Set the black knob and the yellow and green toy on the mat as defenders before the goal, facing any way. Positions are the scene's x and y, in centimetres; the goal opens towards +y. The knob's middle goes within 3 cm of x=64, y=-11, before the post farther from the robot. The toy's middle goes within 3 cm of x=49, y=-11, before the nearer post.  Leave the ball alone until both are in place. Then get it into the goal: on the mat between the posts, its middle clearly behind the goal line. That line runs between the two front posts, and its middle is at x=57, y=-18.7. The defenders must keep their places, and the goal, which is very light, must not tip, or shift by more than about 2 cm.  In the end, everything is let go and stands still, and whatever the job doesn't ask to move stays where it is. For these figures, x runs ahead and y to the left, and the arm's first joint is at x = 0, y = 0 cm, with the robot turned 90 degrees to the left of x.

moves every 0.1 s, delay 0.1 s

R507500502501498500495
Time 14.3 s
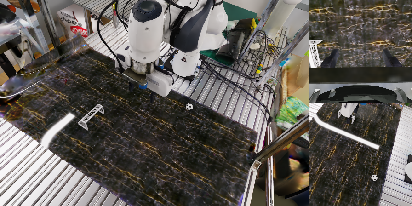C552 R505638366503600504415500553080e561531458

R514500504501495501495
R529499508503490502493
R541497514504485503495
R558494521505479505493
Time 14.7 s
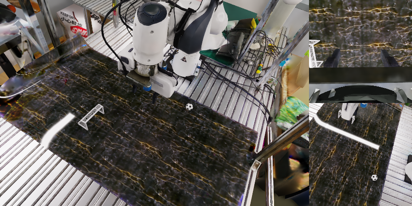C552 R511640365502600506412499547071e563530460

R570491528506474507495
R579489534506470508493
R582488538505468509495
R581487541504466509500
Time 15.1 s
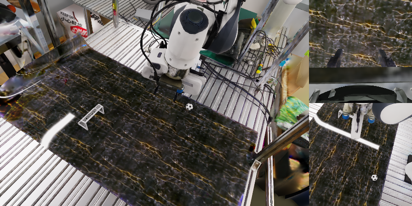C552 R534639370494599512402491520062e569530469

R579487543503464509500
R575487544502463509500
R572487544501463509500
R568486544499463508500
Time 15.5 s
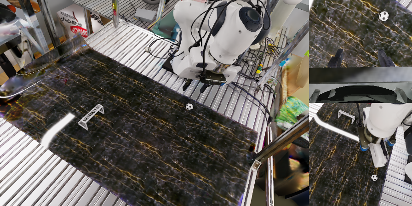C552 R561637379482598510403484483062e575532484

R566486544498463507500
R563486544498463506500
R561486545498463504500
R558486545497463503500
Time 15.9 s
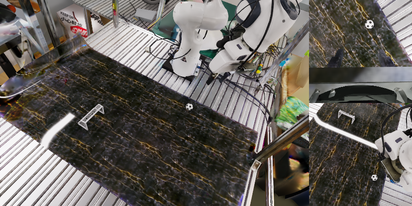C552 R583634390473596501418477448062e574536501

R556486545497463502500
R552485545497462501500
R549485545498462500500
R545484545498462500500
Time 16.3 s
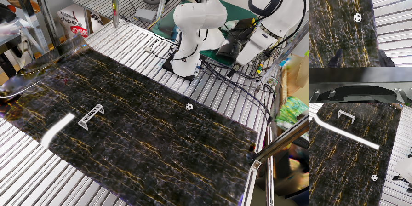C552 R601630402473596488445474421062e565542513

R543484545498463499500
R540483545499463499500
R538483545499463499500
R534482545499462499500
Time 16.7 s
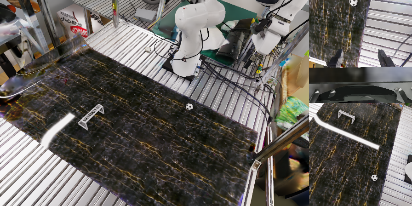C552 R616626414481595477479473406062e551548518

R532482545500462499500
R529481545500462500500
R527481545501462500500
R524480544501462500500
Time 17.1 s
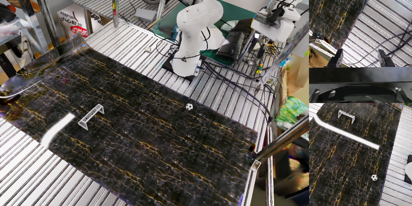C552 R627621426490595471516472405062e538552518

R523478544502462500500
R522476545503462500500
R521475545503462500500
R521474546504462500500
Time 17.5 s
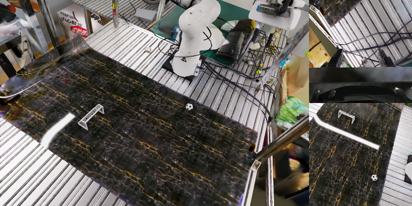C552 R635616439501595469552473419062e527555513

R521474546504462500500
R522474547505462501500
R523475547506462501500
R525476548507463502500
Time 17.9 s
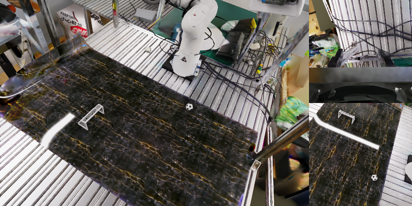C552 R642609452513596474579474444062e520555504

R528478549508463503500
R534480550510463504500
R538482551512463505500
R546486551515464507500
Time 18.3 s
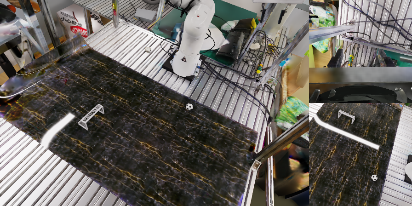C552 R650604466519597485595478476062e521550494

R553488551517465509500
R563494551520467511500
R571498552522468514500
R577507550524471517500
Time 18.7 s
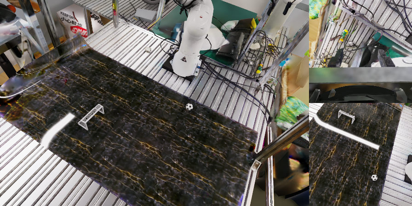C552 R664602481513599506599486507062e537538483

R582513549525474519500
R584523545525480520500
R584531542524484520500
R578544535522491518500
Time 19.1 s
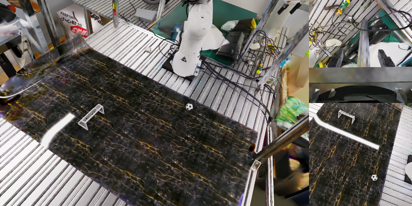C552 R685609494493596528596499527062e569531475

R572554530520497517500
R558565521516506513500
R547571515513513510500
R535576507508520505500
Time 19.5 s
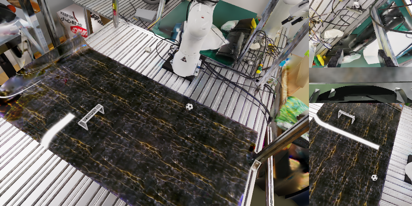C552 R702630501480588544596509525062e598536469

R525578501504526503500
R514579496501529501500
R505581494499531501500
R498579493497531501500
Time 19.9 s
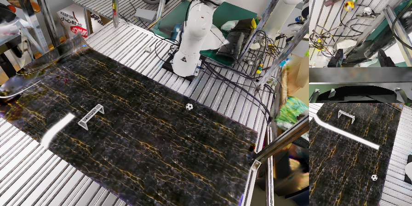C552 R708655500491586550599511500062e610542467

R495577493496530501500
R495566495497525501500
R496556496497520500500
R499539498498515500500
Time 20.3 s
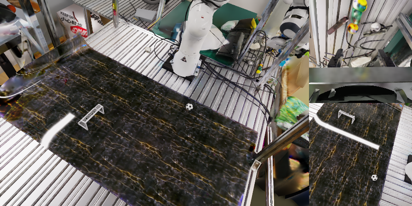C552 R707678498502588547596511475062e616546466

R501527499499511500500
R502513500500508500500
R503504500500505499500
R503499500500504499500
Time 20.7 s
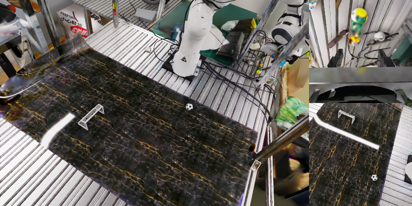C552 R706686498505589546594511468062e620549465

R503498500500503499500
R502498500500503500500
R502498500500503500500
R501498500
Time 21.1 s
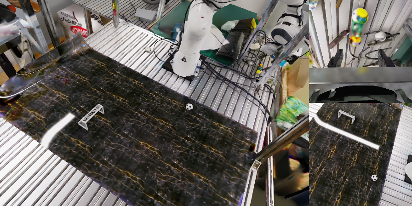C552 R707685498506589546594511467062e620549465

hold
hold
hold
hold
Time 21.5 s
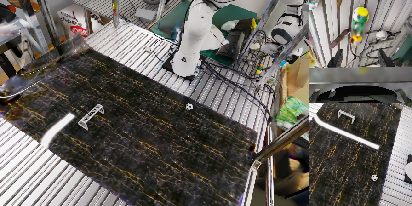C552 R707685498506589546593511466062e620549465

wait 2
R499506501500501500500
R499513501
R500524503500503500500
R501534504500503500500
R502543506
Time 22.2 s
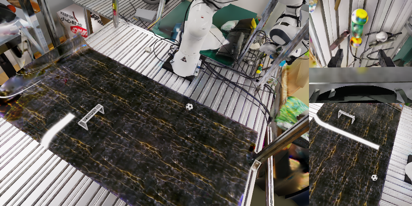C552 R706689499508589545592511462062e622551465

R503548507500502500500
R506545507
R509541508
R512532507
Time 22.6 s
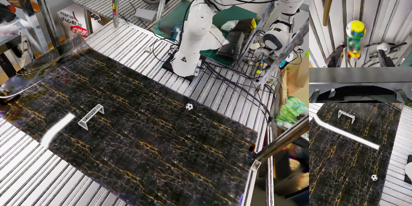C552 R704701500508590543590512459062e628557464

R512525505501498498500
R512516503501498498495
R511510502501498498495
R510507502501498498490
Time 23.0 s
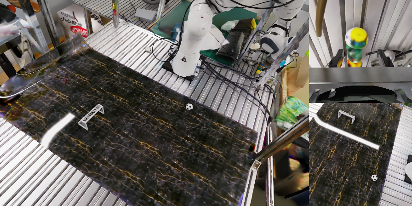C552 R705706501508590543590512459058e631561464

R509506502501498498490
R508506502501497498490
R507506501501498499490
R504506501501499500490
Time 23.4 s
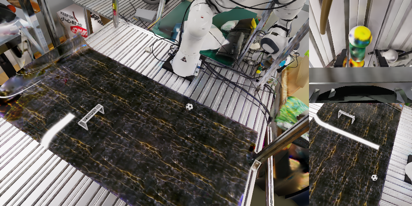C552 R707706501509589544591510460042e632562464

R501505501501499500490
R498505501501499501490
R497505502501499501490
R495504502501499501490
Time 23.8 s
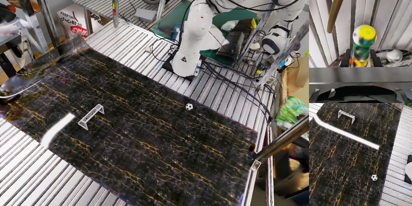C552 R709706501510589544591509460027e633562463

R495504503501500502490
R495504503500500502495
R495504503500500502495
R494497501500500502495
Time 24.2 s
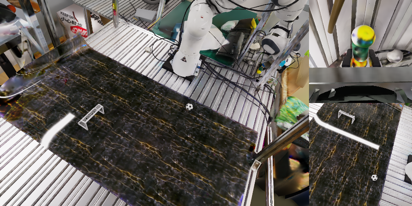C552 R709706501510589544591509460027e633563463

R494491500500500502505
R493478497
R493466494
R492454491
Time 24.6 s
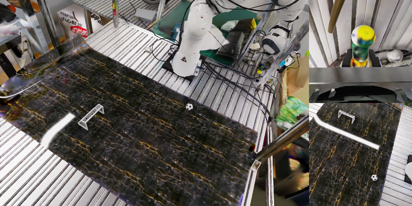C552 R709705501511589545591509460027e632561463

R490447488
R486450488
R483457489499500503500
R481470491498500504500
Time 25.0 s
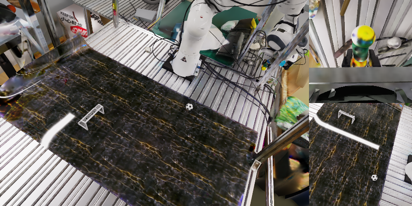C552 R711694499512588546591508460027e627556463

R481480493498499504500
R482487495498499504500
R484489496498500504500
R485489496498500504500
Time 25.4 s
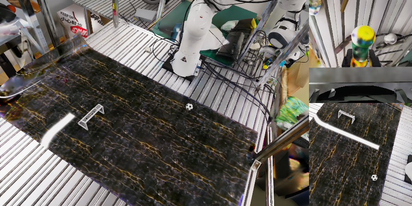C552 R710692498512588546592508461027e625553463

R486488496498500504500
R489488496499500503500
R493490496
R496493497
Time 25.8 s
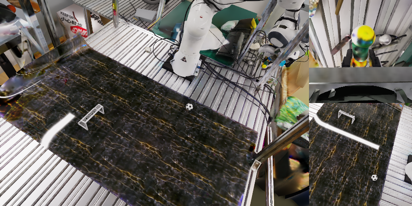C552 R707690498509589545591511461027e623552463

R498498499
hold
R501503501
R502503501
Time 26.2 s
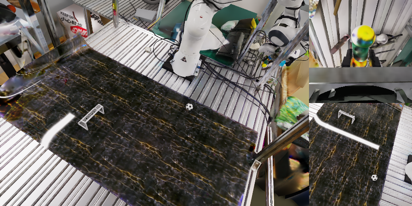C552 R706688497508589545591511461027e621550463

R503502501
R503502501
R503502501
R503502501
R503502501
R503502501
R503502501
R503502501
R504501500
R503501500
R502500500
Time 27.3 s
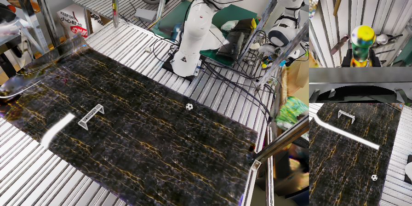C552 R706689497508589545591511461027e622550463

hold
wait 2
R501491499
R501483498500499499500
R504465498500495499500
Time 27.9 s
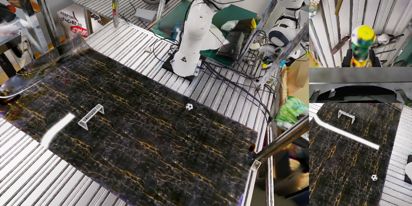C552 R707688497509589545591511461027e621550463

R505449499501492500500
R509428502502487500500
R511414503502484500500
R510406504501481500500
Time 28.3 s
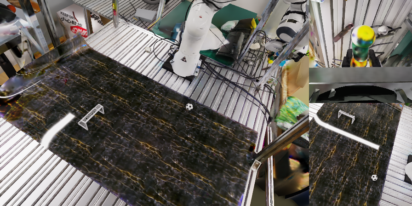C552 R711673497504588547596510474027e616546463

R508403505500479500500
R501404505498479501500
R495406504497479501500
R484409499494480500500
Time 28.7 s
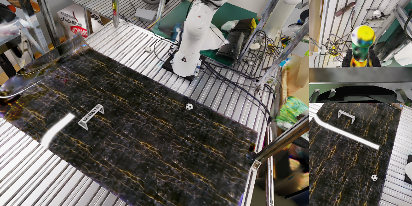C552 R714644498493588546599510496027e608541464

R474411495491482499500
R460417489488484497500
R449421485486485496500
R436430480484487495500
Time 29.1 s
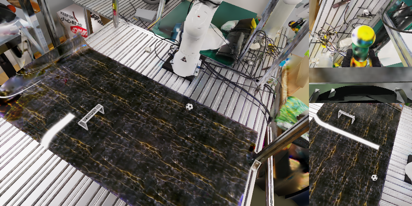C552 R707619495487593535599509512027e596535468

R427439476483489494500
R417455471482491493500
R410469468481492492500
R405488463482494492500
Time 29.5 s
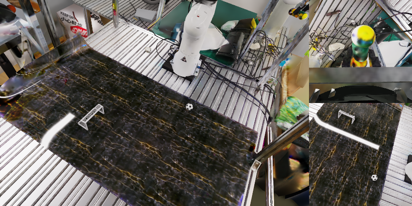C552 R689602488490598516598507521027e575531476

R403502459483496491500
R405517453486499492500
R410527450488501492500
R419535445492504493500
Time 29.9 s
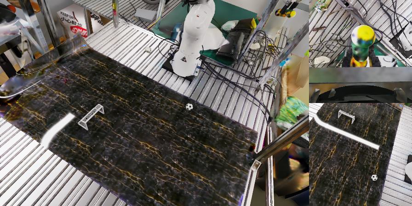C552 R663602475492600500597507522027e549534486

R427540442494506493500
R437542438498510494500
R443542435501513495500
R450540432504516495500
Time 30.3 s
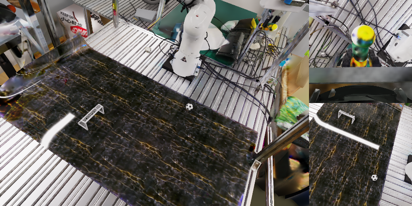C552 R643614456493600496599508511027e534541492

R455538431506518496500
R458536431509520496500
R461534431510521497500
R461534432511522497500
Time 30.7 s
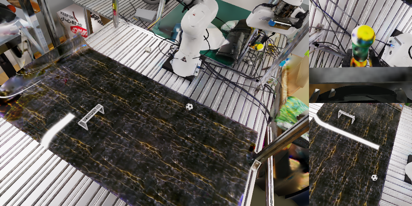C552 R628624434493600505599508489027e534542495

R461534432512523497500
R458535434513523497500
R456536435513523497500
R451534439512522497500
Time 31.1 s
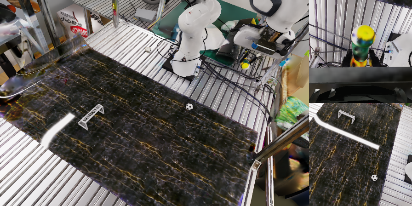C552 R613634414497598518593509464027e542537492

R448532441511521497500
R442531445510521497500
R438530448509521496500
R434530453508520496500
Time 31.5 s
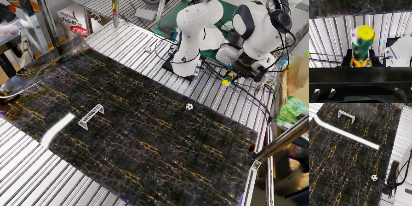C552 R594644398505596529582513444027e551532481

R431529456507520496500
R428528461506521495500
R427527465505522495500
R426525469504523494500
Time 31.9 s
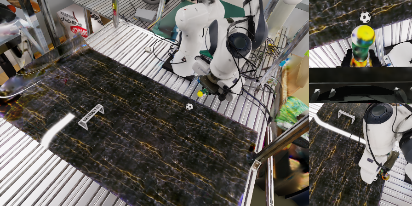C552 R570652387514593534568516428027e556531469

R425524472502524493500
R423522475500524493500
R421522477499525494500
R419521479498526495500
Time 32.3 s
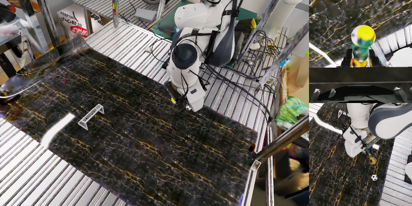C552 R544658382527591531547515413027e558532456

R418521481497526495500
R417522483497527496500
R415523485496527496500
R415525487496527497500
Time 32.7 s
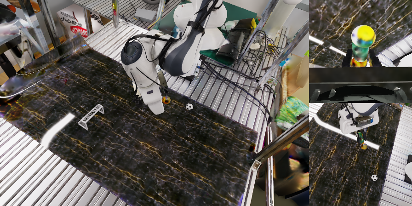C552 R518664380538591519520512403027e557536441

R416526488496526496500
R422534489496524496500
R427541489496523496500
R448550488497516497500
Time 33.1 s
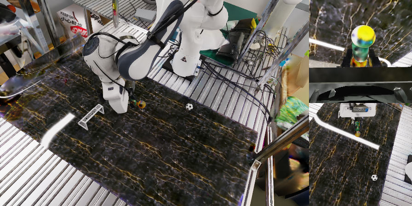C552 R493673380543590504492508401027e550545426

R467556488498510497500
R485550486498505498500
R494541485498502499500
R496528486497501500500
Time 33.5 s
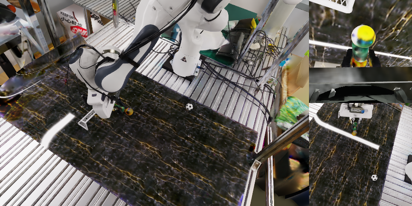C552 R485689380545589502484510402027e543555416

R496518487496501501500
R495511488495501501500
R495507489495501501500
R495504490495501501500
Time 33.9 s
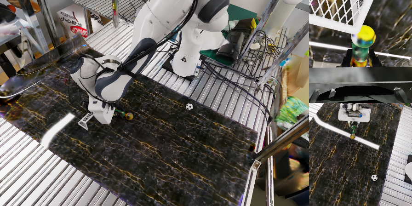C552 R485694379546589502485510402027e541560412

R496504491495501501500
R497504491496501501525
R497504492496501501525
R497503492496501501514
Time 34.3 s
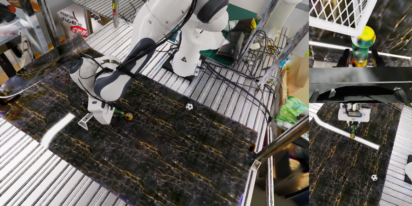C552 R485694379546589502485510402050e541560412

R497502491496501501500
R497501493496501501500
R498500496
R499499498
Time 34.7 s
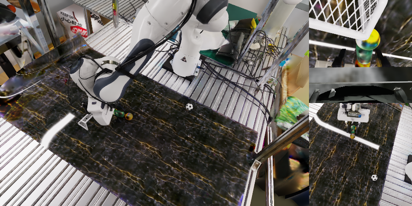C552 R484695377545589499484507402051e541560412

hold
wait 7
R499490500
R497482500
R497465500501500501506
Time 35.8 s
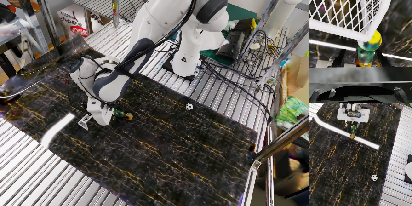C552 R484694376545589497484505401051e541559413

R497450500503501502506
R520442495510502508505
R545440489517504514500
R573451484522506518500
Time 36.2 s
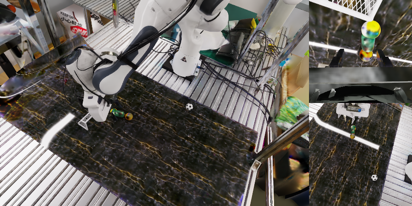C552 R483681374538592502482509402058e547553418

R589463482524508522500
R595476488523510524500
R592482495522512525500
R587486503519514525500
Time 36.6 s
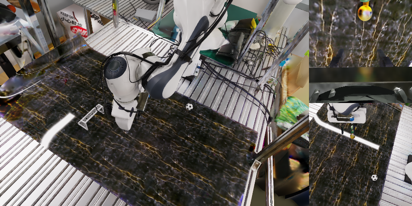C552 R512671365518596523472528408058e563543426

R582486507517515525500
R579487515513514526500
R579487521510514526500
R578487530506513525500
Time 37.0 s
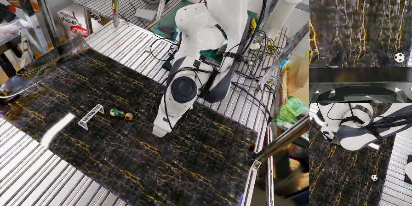C552 R539669364497593536453530417058e574539433

R578487536503511525500
R576487543500509523500
R574487548497507522500
R571486553494505519500
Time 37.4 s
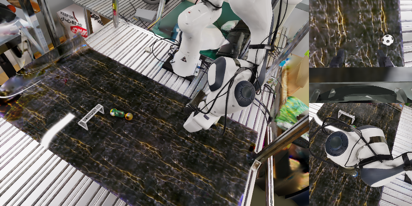C552 R565667372478590538441519421058e577535442

R567485556493504517500
R563483560491503514500
R560482561489502511500
R556480563488502508500
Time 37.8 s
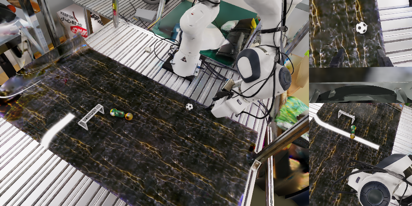C552 R589665387466589531439504421058e573532452

R554478565487501505500
R550476567486502503500
R547474567485502500500
R544470568485502498500
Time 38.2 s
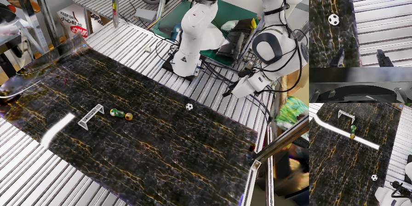C552 R610659405465592518439493421058e565530463

R542468569485503495500
R540464571486504493500
R538462571488504491500
R535458571489504490500
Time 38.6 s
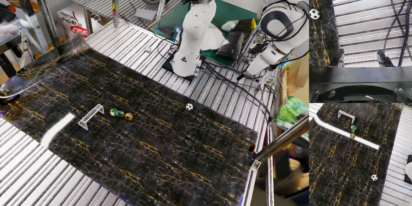C552 R627650424472596504439485422058e554531473

R532456569491504490500
R530454568493504490500
R529453567495504490500
R530451565497504491500
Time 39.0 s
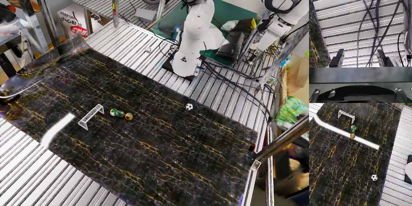C552 R641637445486599495436487424058e542534480

R532449564499503492500
R535449564502503495500
R538451563505503497500
R543456563510503502500
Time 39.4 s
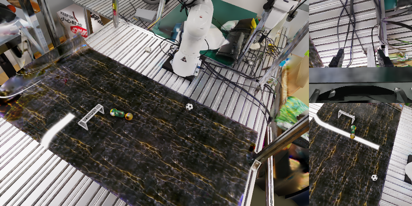C552 R653622464498600495434495425058e539536481

R548460562513503506500
R555470562519504512500
R562478561522504517500
R569493559526505522500
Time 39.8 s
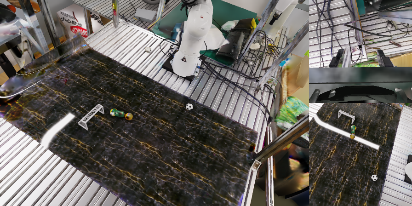C552 R666610483497599510434506425058e551533479

R574505557529506526500
R571528551528507528500
R567547545526508528500
R553567534520508525500
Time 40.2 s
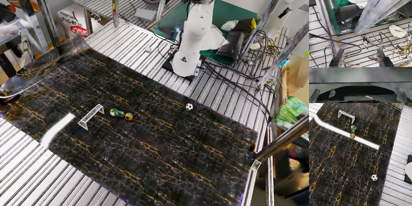C552 R686614499481591538428513432058e579532473

R540578527515509521500
R527584519509509516500
R519587515504510512500
R511588511501509509500
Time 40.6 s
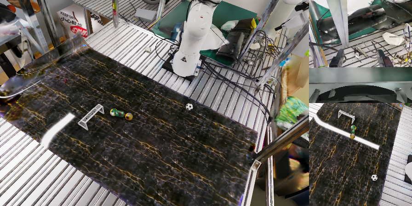C552 R696638505471581551422511438058e604539467

R505589510499509508500
R499588508498509507500
R495586507497508506500
R492574507497507505500
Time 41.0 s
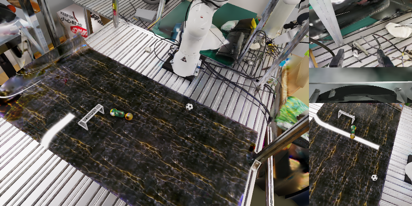C552 R698664507472581552418508444058e616546465

R492564507497506505500
R492547507498504504500
R493534506498503504500
R493521505498502504500
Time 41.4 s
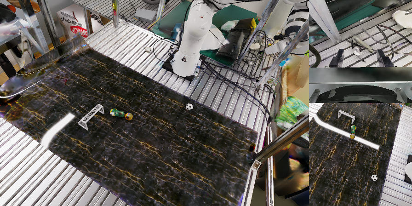C552 R697679508473581552415506447058e623551464

R494513504498502503500
R494509503499502503500
R494508503499502503500
R493508503499502504500
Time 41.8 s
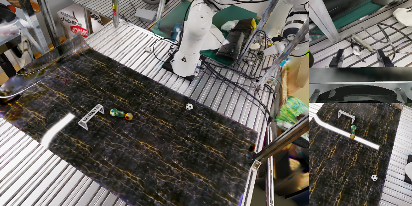C552 R698680508474581552415506447058e624553464

R493508502499501504500
R493507502499501504500
R494506501499501503500
R496503500
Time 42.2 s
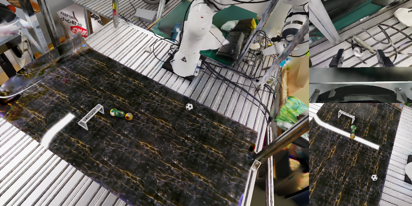C552 R696682509472581552415504448058e624553464

R498501499
hold
R500498499
R500498500
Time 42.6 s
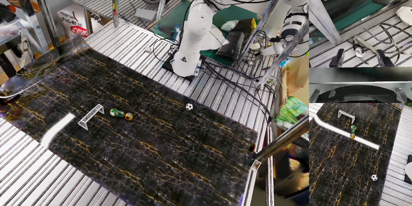C552 R696682509471581552414502449058e625553464

R500498500
R500498500
R500498500
R500498500
R500498500
R500498500
R500498500
R500498500
R500498500
R500498500
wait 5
R499508501
R499515502
R497529505499501500500
R496541507
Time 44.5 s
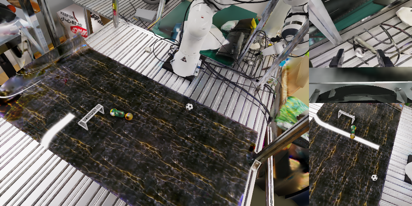C552 R695683509471581552414502448058e626554465

R496553510
R496559512
R496557512
R498551512
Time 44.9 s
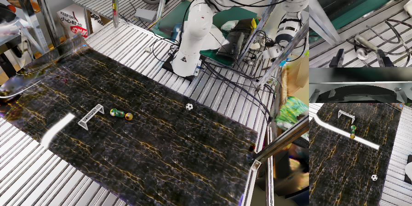C552 R693696512470581551414500449058e630559465

R501540510
R504530509500500497500
R507520507501500497495
R508513506501500497495
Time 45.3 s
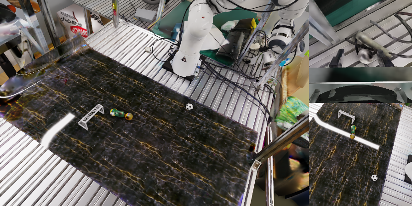C552 R691705513469581550414499450057e634564465

R508510505501500496490
R507509504501500496490
R505509504501500497490
R505509504501500497490
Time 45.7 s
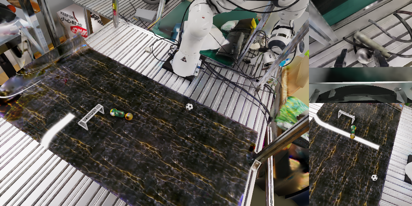C552 R692705514470581551413500450043e635565465

R504508504501500498490
R503506502500500498490
R502504501500500499490
R501501500500500500490
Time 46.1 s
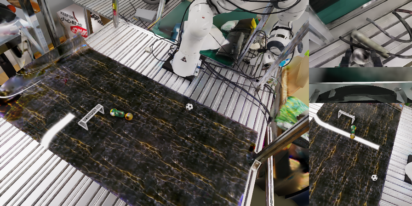C552 R693707515472581551414502450030e636566465

R500500499500500500490
R500500499500500500495
R500500499500500500495
R501494497500500500495
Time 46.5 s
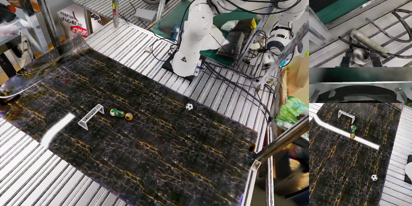C552 R693707515472581551414502450030e636566465

R502487495500500500505
R503475492
R503463490
R502454488
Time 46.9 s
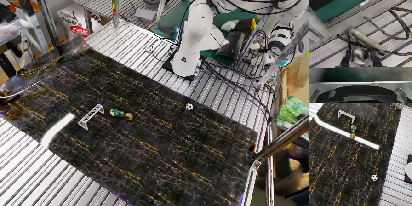C552 R695705514474582551413503451030e635565464

R499449487
R496454488
R493461489499499503500
R490473492498499503500
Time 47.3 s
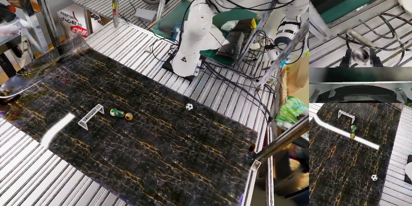C552 R699694511475581553413506450030e631561463

R487482494498499504500
R486488496498499504500
R485490496497499504500
R486491496497499504500
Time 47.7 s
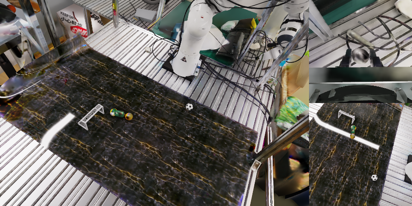C552 R699692510475581553414506450030e630559463

R486491496497499504500
R488491496498500503500
R492492496
R495495497
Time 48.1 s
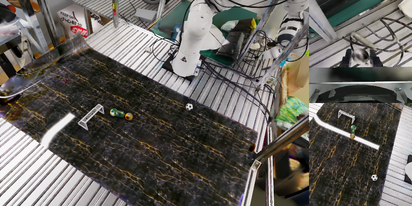C552 R696690510472581552414503450030e629557463

R498498498
hold
R501502501
R501502501
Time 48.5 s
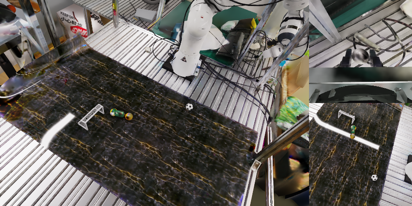C552 R695689509472581551414502450030e627556463

R502502501
R502502501
R502502501
R502502501
R502502501
R502502501
R502502501
R502502501
R502502501
R502501500
R503501500
R503501500
R503500501
R503500501
R502500501
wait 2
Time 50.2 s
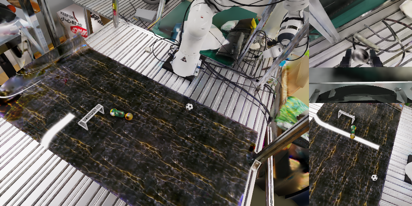C552 R696689510472581551413502450030e627556463

hold
R501492498
R502484496
R504466493499499500500
R503450490
R501428488498497501500
R500413486497497501500
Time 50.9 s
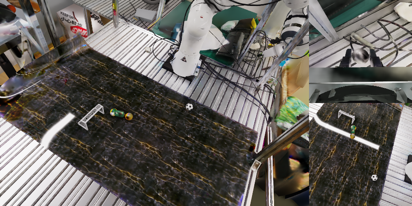C552 R699680508473581552414504449030e624553463

R497404484496496501500
R493401484495496501500
R488402483494496500500
R485404483493495500500
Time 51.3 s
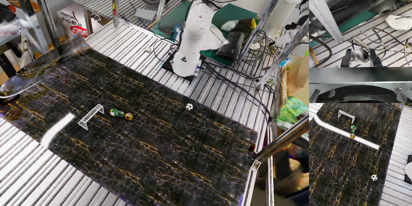C552 R701652504472583548416503446030e613544464

R479406481491495499500
R474408480489494498500
R463413477486494496500
R453418475483494494500
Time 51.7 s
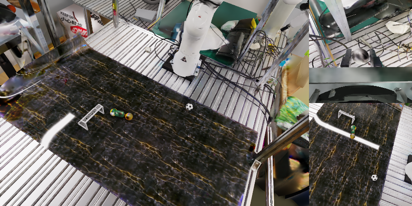C552 R697625499472588539420501440030e599537467

R438430470480494492500
R427441465478494490500
R415460459477494490500
R407475453478494489500
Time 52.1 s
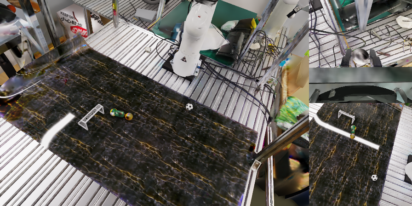C552 R683605490479596519423496436030e578531474

R406492445481494490500
R407504439485495491500
R415516432490495493500
R423524428494495494500
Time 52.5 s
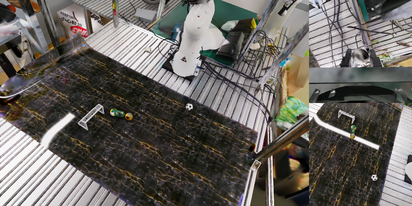C552 R660602474485599501426489434030e553532483

R433532426499496495500
R440536427502496497500
R445539428505496498500
R448540430506496499500
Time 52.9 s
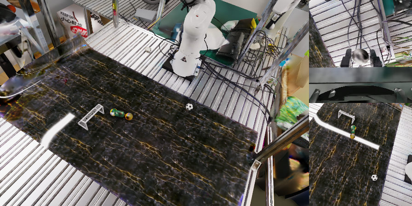C552 R642611451485599501427489433030e539537488

R449540432507496500500
R450539434508497500500
R448538437508497500500
R448538438508497500500
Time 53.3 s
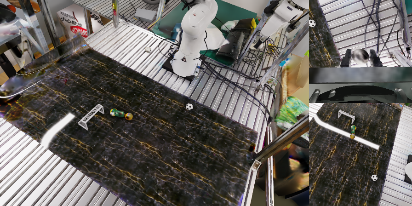C552 R627622429483598508427493432030e539537488

R446537440508497500500
R444537442508497500500
R442535444508498499500
R440535445508498499500
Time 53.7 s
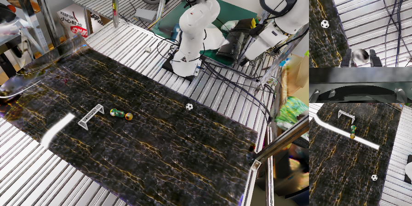C552 R609632410482597515427497432030e544535486

R437534447507498499500
R436532448506497499500
R434530449506496500500
R433528449505496500500
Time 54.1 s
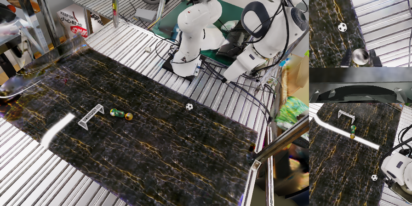C552 R589641394482596521427501432030e550532479

R431527450505495501500
R429527451505495502500
R426527453504494502500
R423526455504493503500
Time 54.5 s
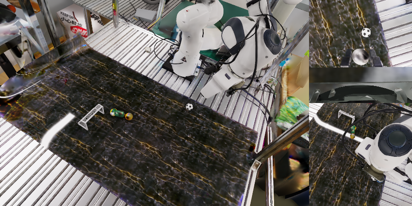C552 R567649380481595524428503431030e557531468

R420525458504492503500
R419523460504492504500
R417522462505491505500
R416520463505490505500
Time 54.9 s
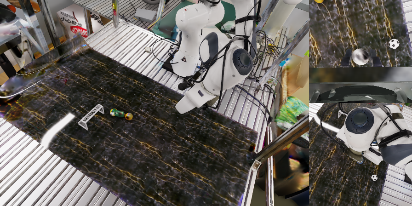C552 R543656370476594526432503427030e563532453

R414519465505489506500
R412518466505489507500
R411518468506489507500
R411518469506489507500
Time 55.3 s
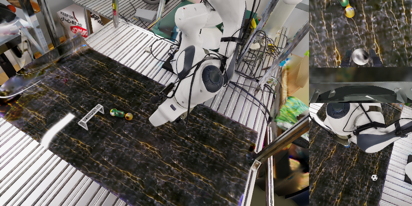C552 R517661361469591527438502422030e566537438

R410518470506488507500
R410519470506488507500
R411521471505488507500
R411523471505489508500
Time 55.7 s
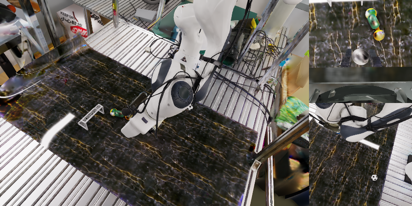C552 R490667354459587528446502416030e565546422

R418532472505489507500
R423541473505490507500
R443550477504492505500
R461555482503493503500
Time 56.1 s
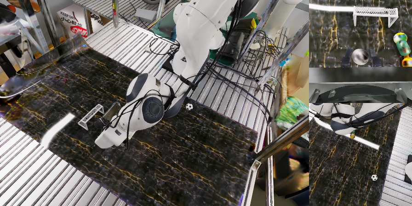C552 R467677349451582528453502412030e560559408

R479548486502495502500
R489538488501496500500
R494524490
R496515491
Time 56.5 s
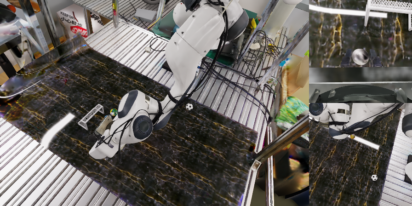C552 R463692347448581529457504410030e556570401

R497509493
R497506494
R498503495497501499500
R498501495497501499500
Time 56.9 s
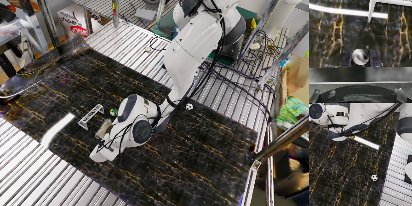C552 R463695346448580528458504410030e556572399

R498501496497501499522
R499501496497501499522
R499500496497501499512
R499500496497501499500
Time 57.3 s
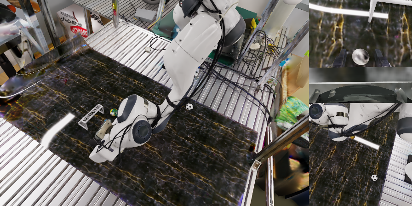C552 R462695346448581528458504410051e556573399

R499499497
hold
hold
hold
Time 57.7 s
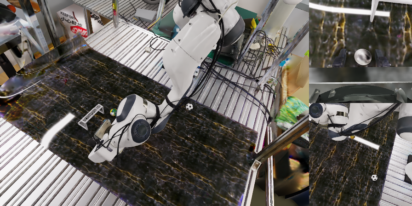C552 R462695345448581527457502410051e555573399

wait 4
R503491499
R505482498
R513466497501500500507
R520452498501501500507
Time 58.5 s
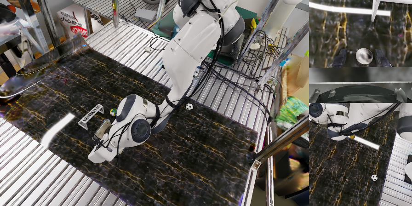C552 R462693343448582525457500410054e556571400

R540444506503503499506
R557441515504505498500
R575451527504508497505
R585462537504510497500
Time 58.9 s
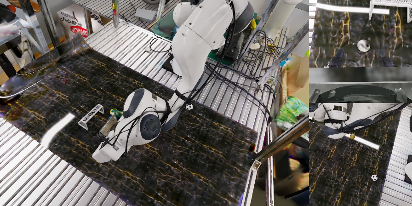C552 R474678341451583527454501411062e561562406

R589474544504511497500
R589480549504511498500
R586484551503510499500
R585486552503509500500
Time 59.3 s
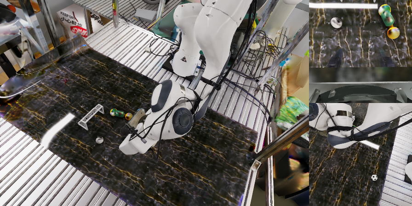C552 R501673349457584534445505417063e569551415

R584487553503507501500
R582487554503505502500
R580488556503503504500
R577488557502502506500
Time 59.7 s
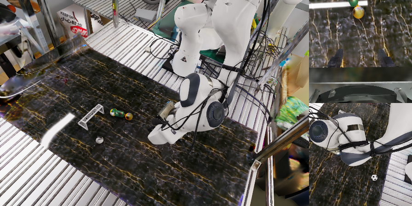C552 R527672360459583538440507420063e574543426

R574490559502500508500
R572491560502498509500
R567494560503496510500
R562497559503495511500
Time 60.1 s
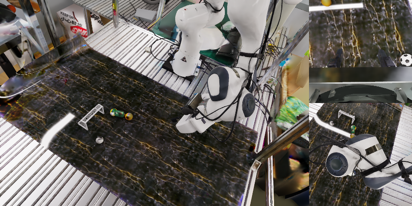C552 R552672374454580540440506420063e578538435

R550501553502495511500
R538503548502495511500
R522504538501496509500
R511504530501497508500
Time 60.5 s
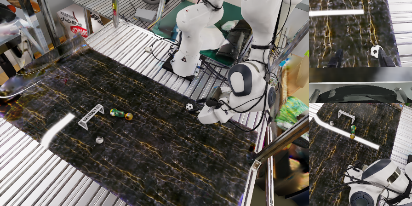C552 R569675387447575538445503417063e581537439

R500500519500499506500
R495497512500499505500
R492496508500500504500
R492495506500500504500
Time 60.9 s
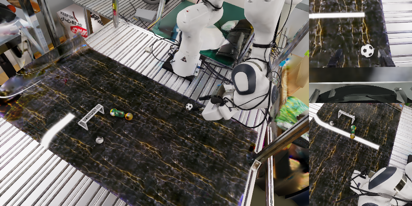C552 R571676390445574538445503416063e583537439

R492495506500500504500
R492495506500500504500
R493495506500499504500
R495496504
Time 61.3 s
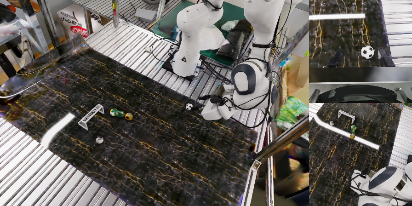C552 R570676391443573539445502416063e583537440

R498496503
R499497502
R500497501
hold
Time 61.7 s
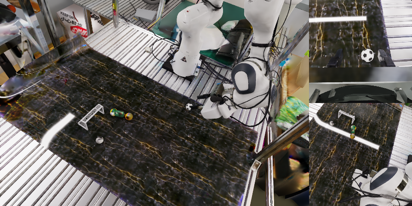C552 R569675392442572538446501416063e583537440

hold
hold
hold
hold
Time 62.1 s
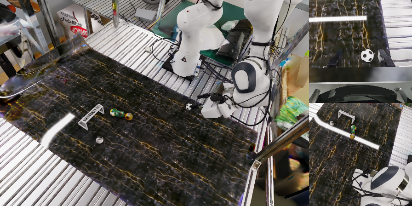C552 R569674392442572538446501416063e582537441

hold
R500507502
R501513505
R501523509500499501500
R501532510
R500541511
R498547511500499501500
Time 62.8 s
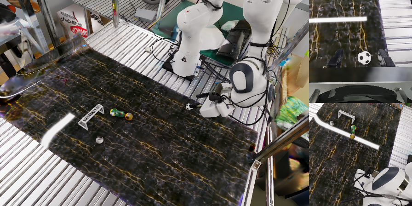C552 R569679396441571538446501416063e584538439

R496545508
R495542506
R496535502
R497529500
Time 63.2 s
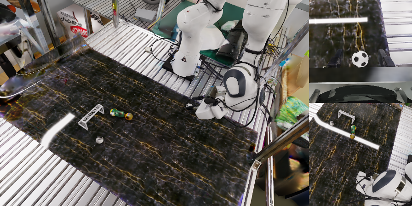C552 R567689399440570538447500415063e588541434

R498521498499500500495
R499515497499500499495
R501512496499500499492
R501510495499500499492
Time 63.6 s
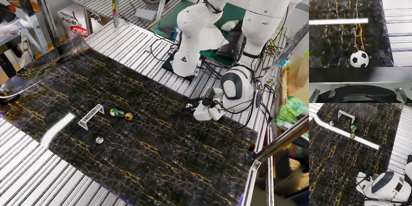C552 R566692400439569538447500415056e590543431

R501510495499500499492
R502510496499500498492
R501509496499500499492
R500507497500500499492
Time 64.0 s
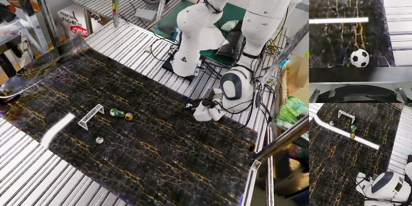C552 R567693399440571537447500415044e591544430

R500504497500500500492
R501502497500500500492
R501500498500500500492
R501499499500500500492
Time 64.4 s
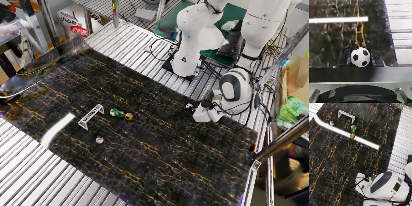C552 R567694399440571537447500415035e591544429

R500499500500500500495
R500499501500500500495
R499494501500500500506
R499488501
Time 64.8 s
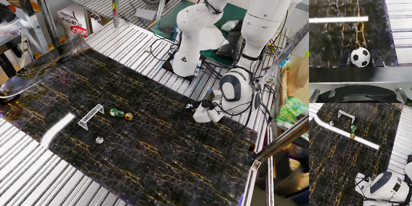C552 R567694398440571537447500415035e591544429

R497478503
R494468504
R489461508
R486458512
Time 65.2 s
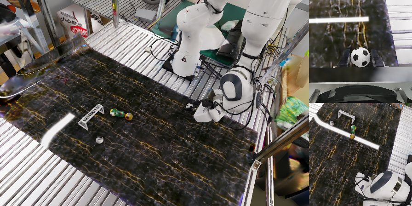C552 R566691397439570537447499415035e589542432

R484463516
R485469518
R489478517
R493484514
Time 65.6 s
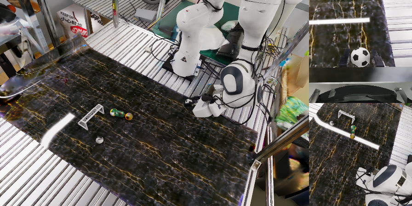C552 R562683399439571536447498415035e584538437

R495488512
R496490510
R496491509
R496491509
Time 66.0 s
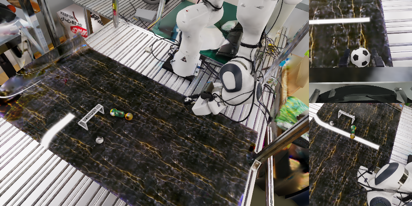C552 R562683400439571536447498415035e582537439

R497492507
R499493505
R500496503
R501498501
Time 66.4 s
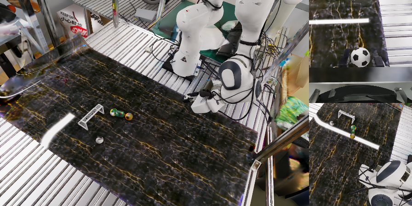C552 R561680402440571537447500415035e580536441

hold
hold
R501502499
hold
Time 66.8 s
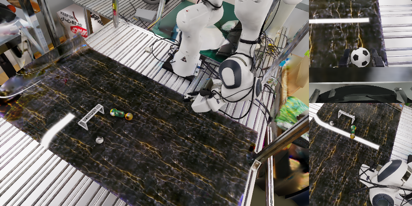C552 R561680402440571537447500415035e580535442

hold
hold
hold
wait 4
R501501498
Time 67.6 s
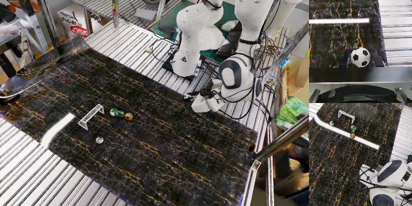C552 R561680402440571537447500415035e580536442

R501500498
R501500497
R501500498
hold
hold
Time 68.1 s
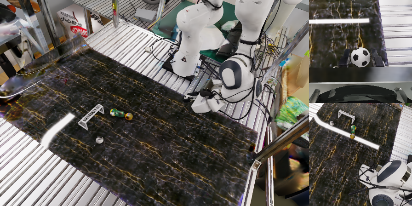C552 R561680402440571537448500415035e580536441

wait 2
R495500497
R490499494
R481499488
R473498483
R463498477
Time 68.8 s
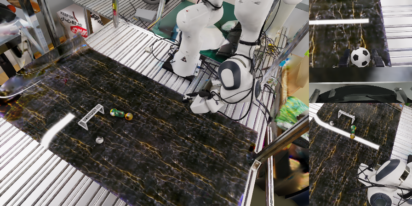C552 R558680399439570537447499415035e579536440

R456498473
R448499467
R443500463501498498500
R437502459501497498500
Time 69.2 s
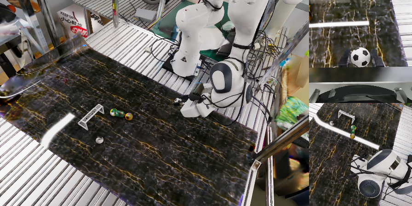C552 R544678391439570538446498416035e577537437

R434503457501497498500
R432504455501497498500
R431505454501497498500
R431506454501496498500
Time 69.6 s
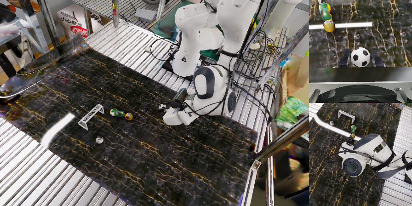C552 R524677379440570538446499416035e574541430

R430508455501496499500
R429510456501496499500
R428512457501496499500
R426516461501496499500
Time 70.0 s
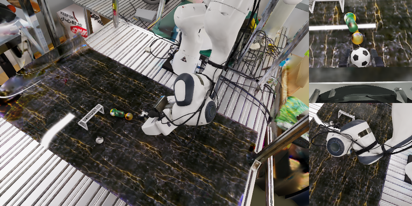C552 R503677367439570537447499415035e570547420

R424520465501496499500
R424527478501496498500
R424532489501497498500
R431535504501497498500
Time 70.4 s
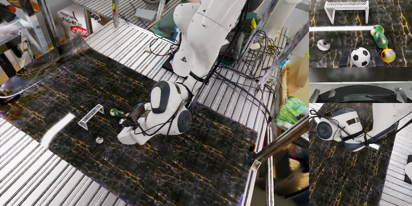C552 R481682361439570537448499415035e563555411

R438535513500497498500
R448530517500497498500
R455524518500497498500
R463517515500497498500
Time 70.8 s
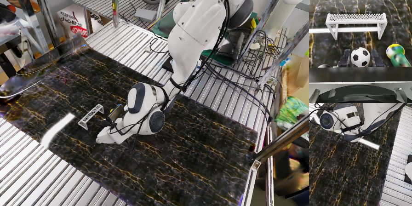C552 R463690367439570537447499415035e556562406

R468513512500496498500
R475510509500496498500
R480508507500496498500
R484508506500497498500
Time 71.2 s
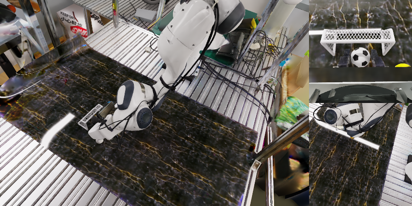C552 R455692371438569538447499415035e552565404

R486507505499497498500
R487507504499497498500
R487507504499497497500
R489507503500497497500
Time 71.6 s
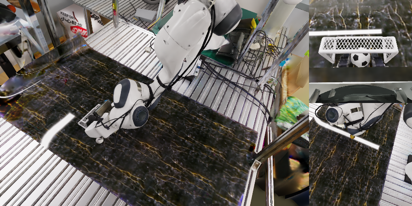C552 R452692372438569537447499415035e551566404

R490507503500497497500
R493506501499497498500
R495506500499497498500
R496506500499497498500
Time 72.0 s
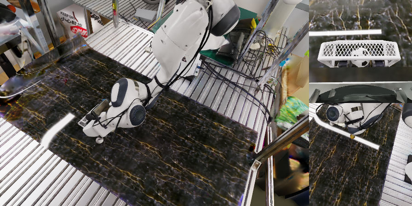C552 R450693373438569538447499415035e550566404

R497506500499497498500
R497506500499497498500
R497506500499497498500
R497505501500498498500
R499503502
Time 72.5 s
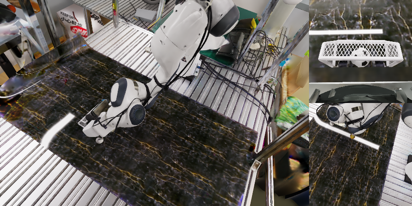C552 R450694373438570536449499414035e549567404

R500502500
R502501499
R503501499
R502500499500500499515
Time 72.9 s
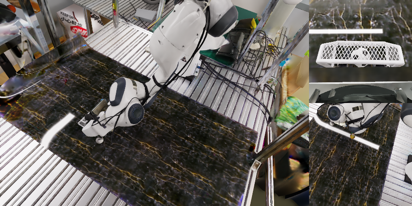C552 R449694373438570536450500414035e548567404

R502500499500500499515
R502500499500500499508
hold
R500498501
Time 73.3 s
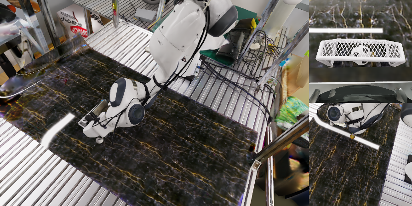C552 R450695373439571535450500413049e548567404

R500498501
R504496499
R509495496
R518490491
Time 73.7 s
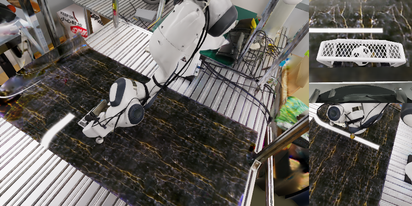C552 R450695372439571535450500413049e548566404

R525486488
R534477485
R541470484
R548461483501503501530
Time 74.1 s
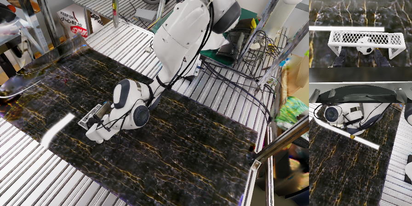C552 R456690366438571533452500412049e551563406

R553455484500503500530
R556451485500504500515
R558450486500504499500
R559452486501504499500
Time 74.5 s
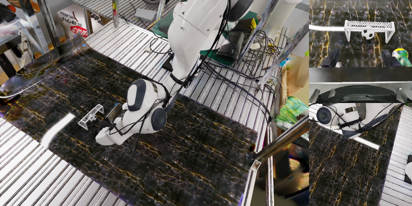C552 R469677356437570533452499412078e558556411

R560454486501503498500
R556460487501503498500
R551464488501503498500
R542470490502503499500
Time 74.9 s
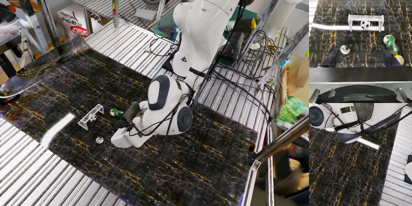C552 R485663349437571533452498412078e563549417

R536475491502503499500
R528482494502502499500
R523487496502502499500
R516493501502503499500
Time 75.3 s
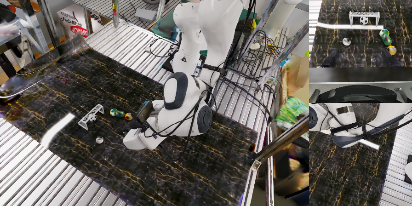C552 R493656345438571533452498412078e565547420

R512497503502503499500
R509500505502503499500
R508501505502502499500
R508501505502502499500
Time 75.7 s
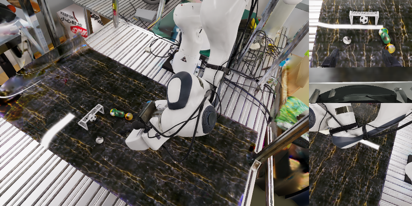C552 R494655345438571534451499413078e566547420

R506500504
R504500502
hold
hold
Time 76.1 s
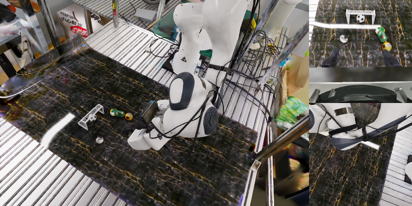C552 R497655346439571535450500413078e566547420

R498500500
hold
hold
hold
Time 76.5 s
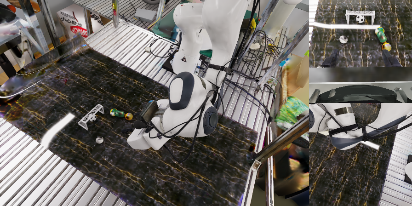C552 R496655346439571536450500414078e567547420

hold
hold
hold
hold
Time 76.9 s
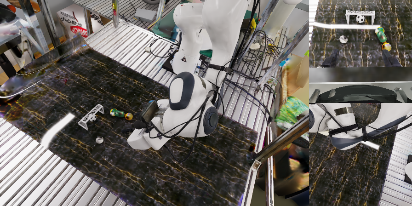C552 R496655346439571536450500413078e567547420

hold
hold
hold
hold
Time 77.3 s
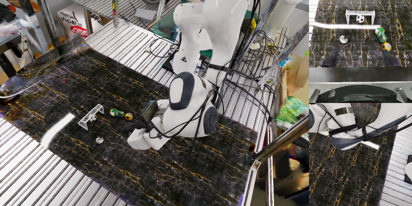C552 R496655346439571536450500413078e567547420

hold
hold
hold
hold
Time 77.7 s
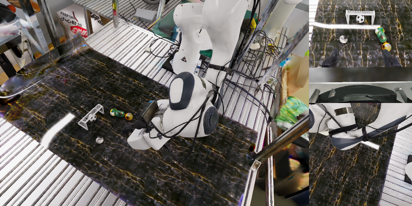C552 R496655346439571536450500413078e567547420

done
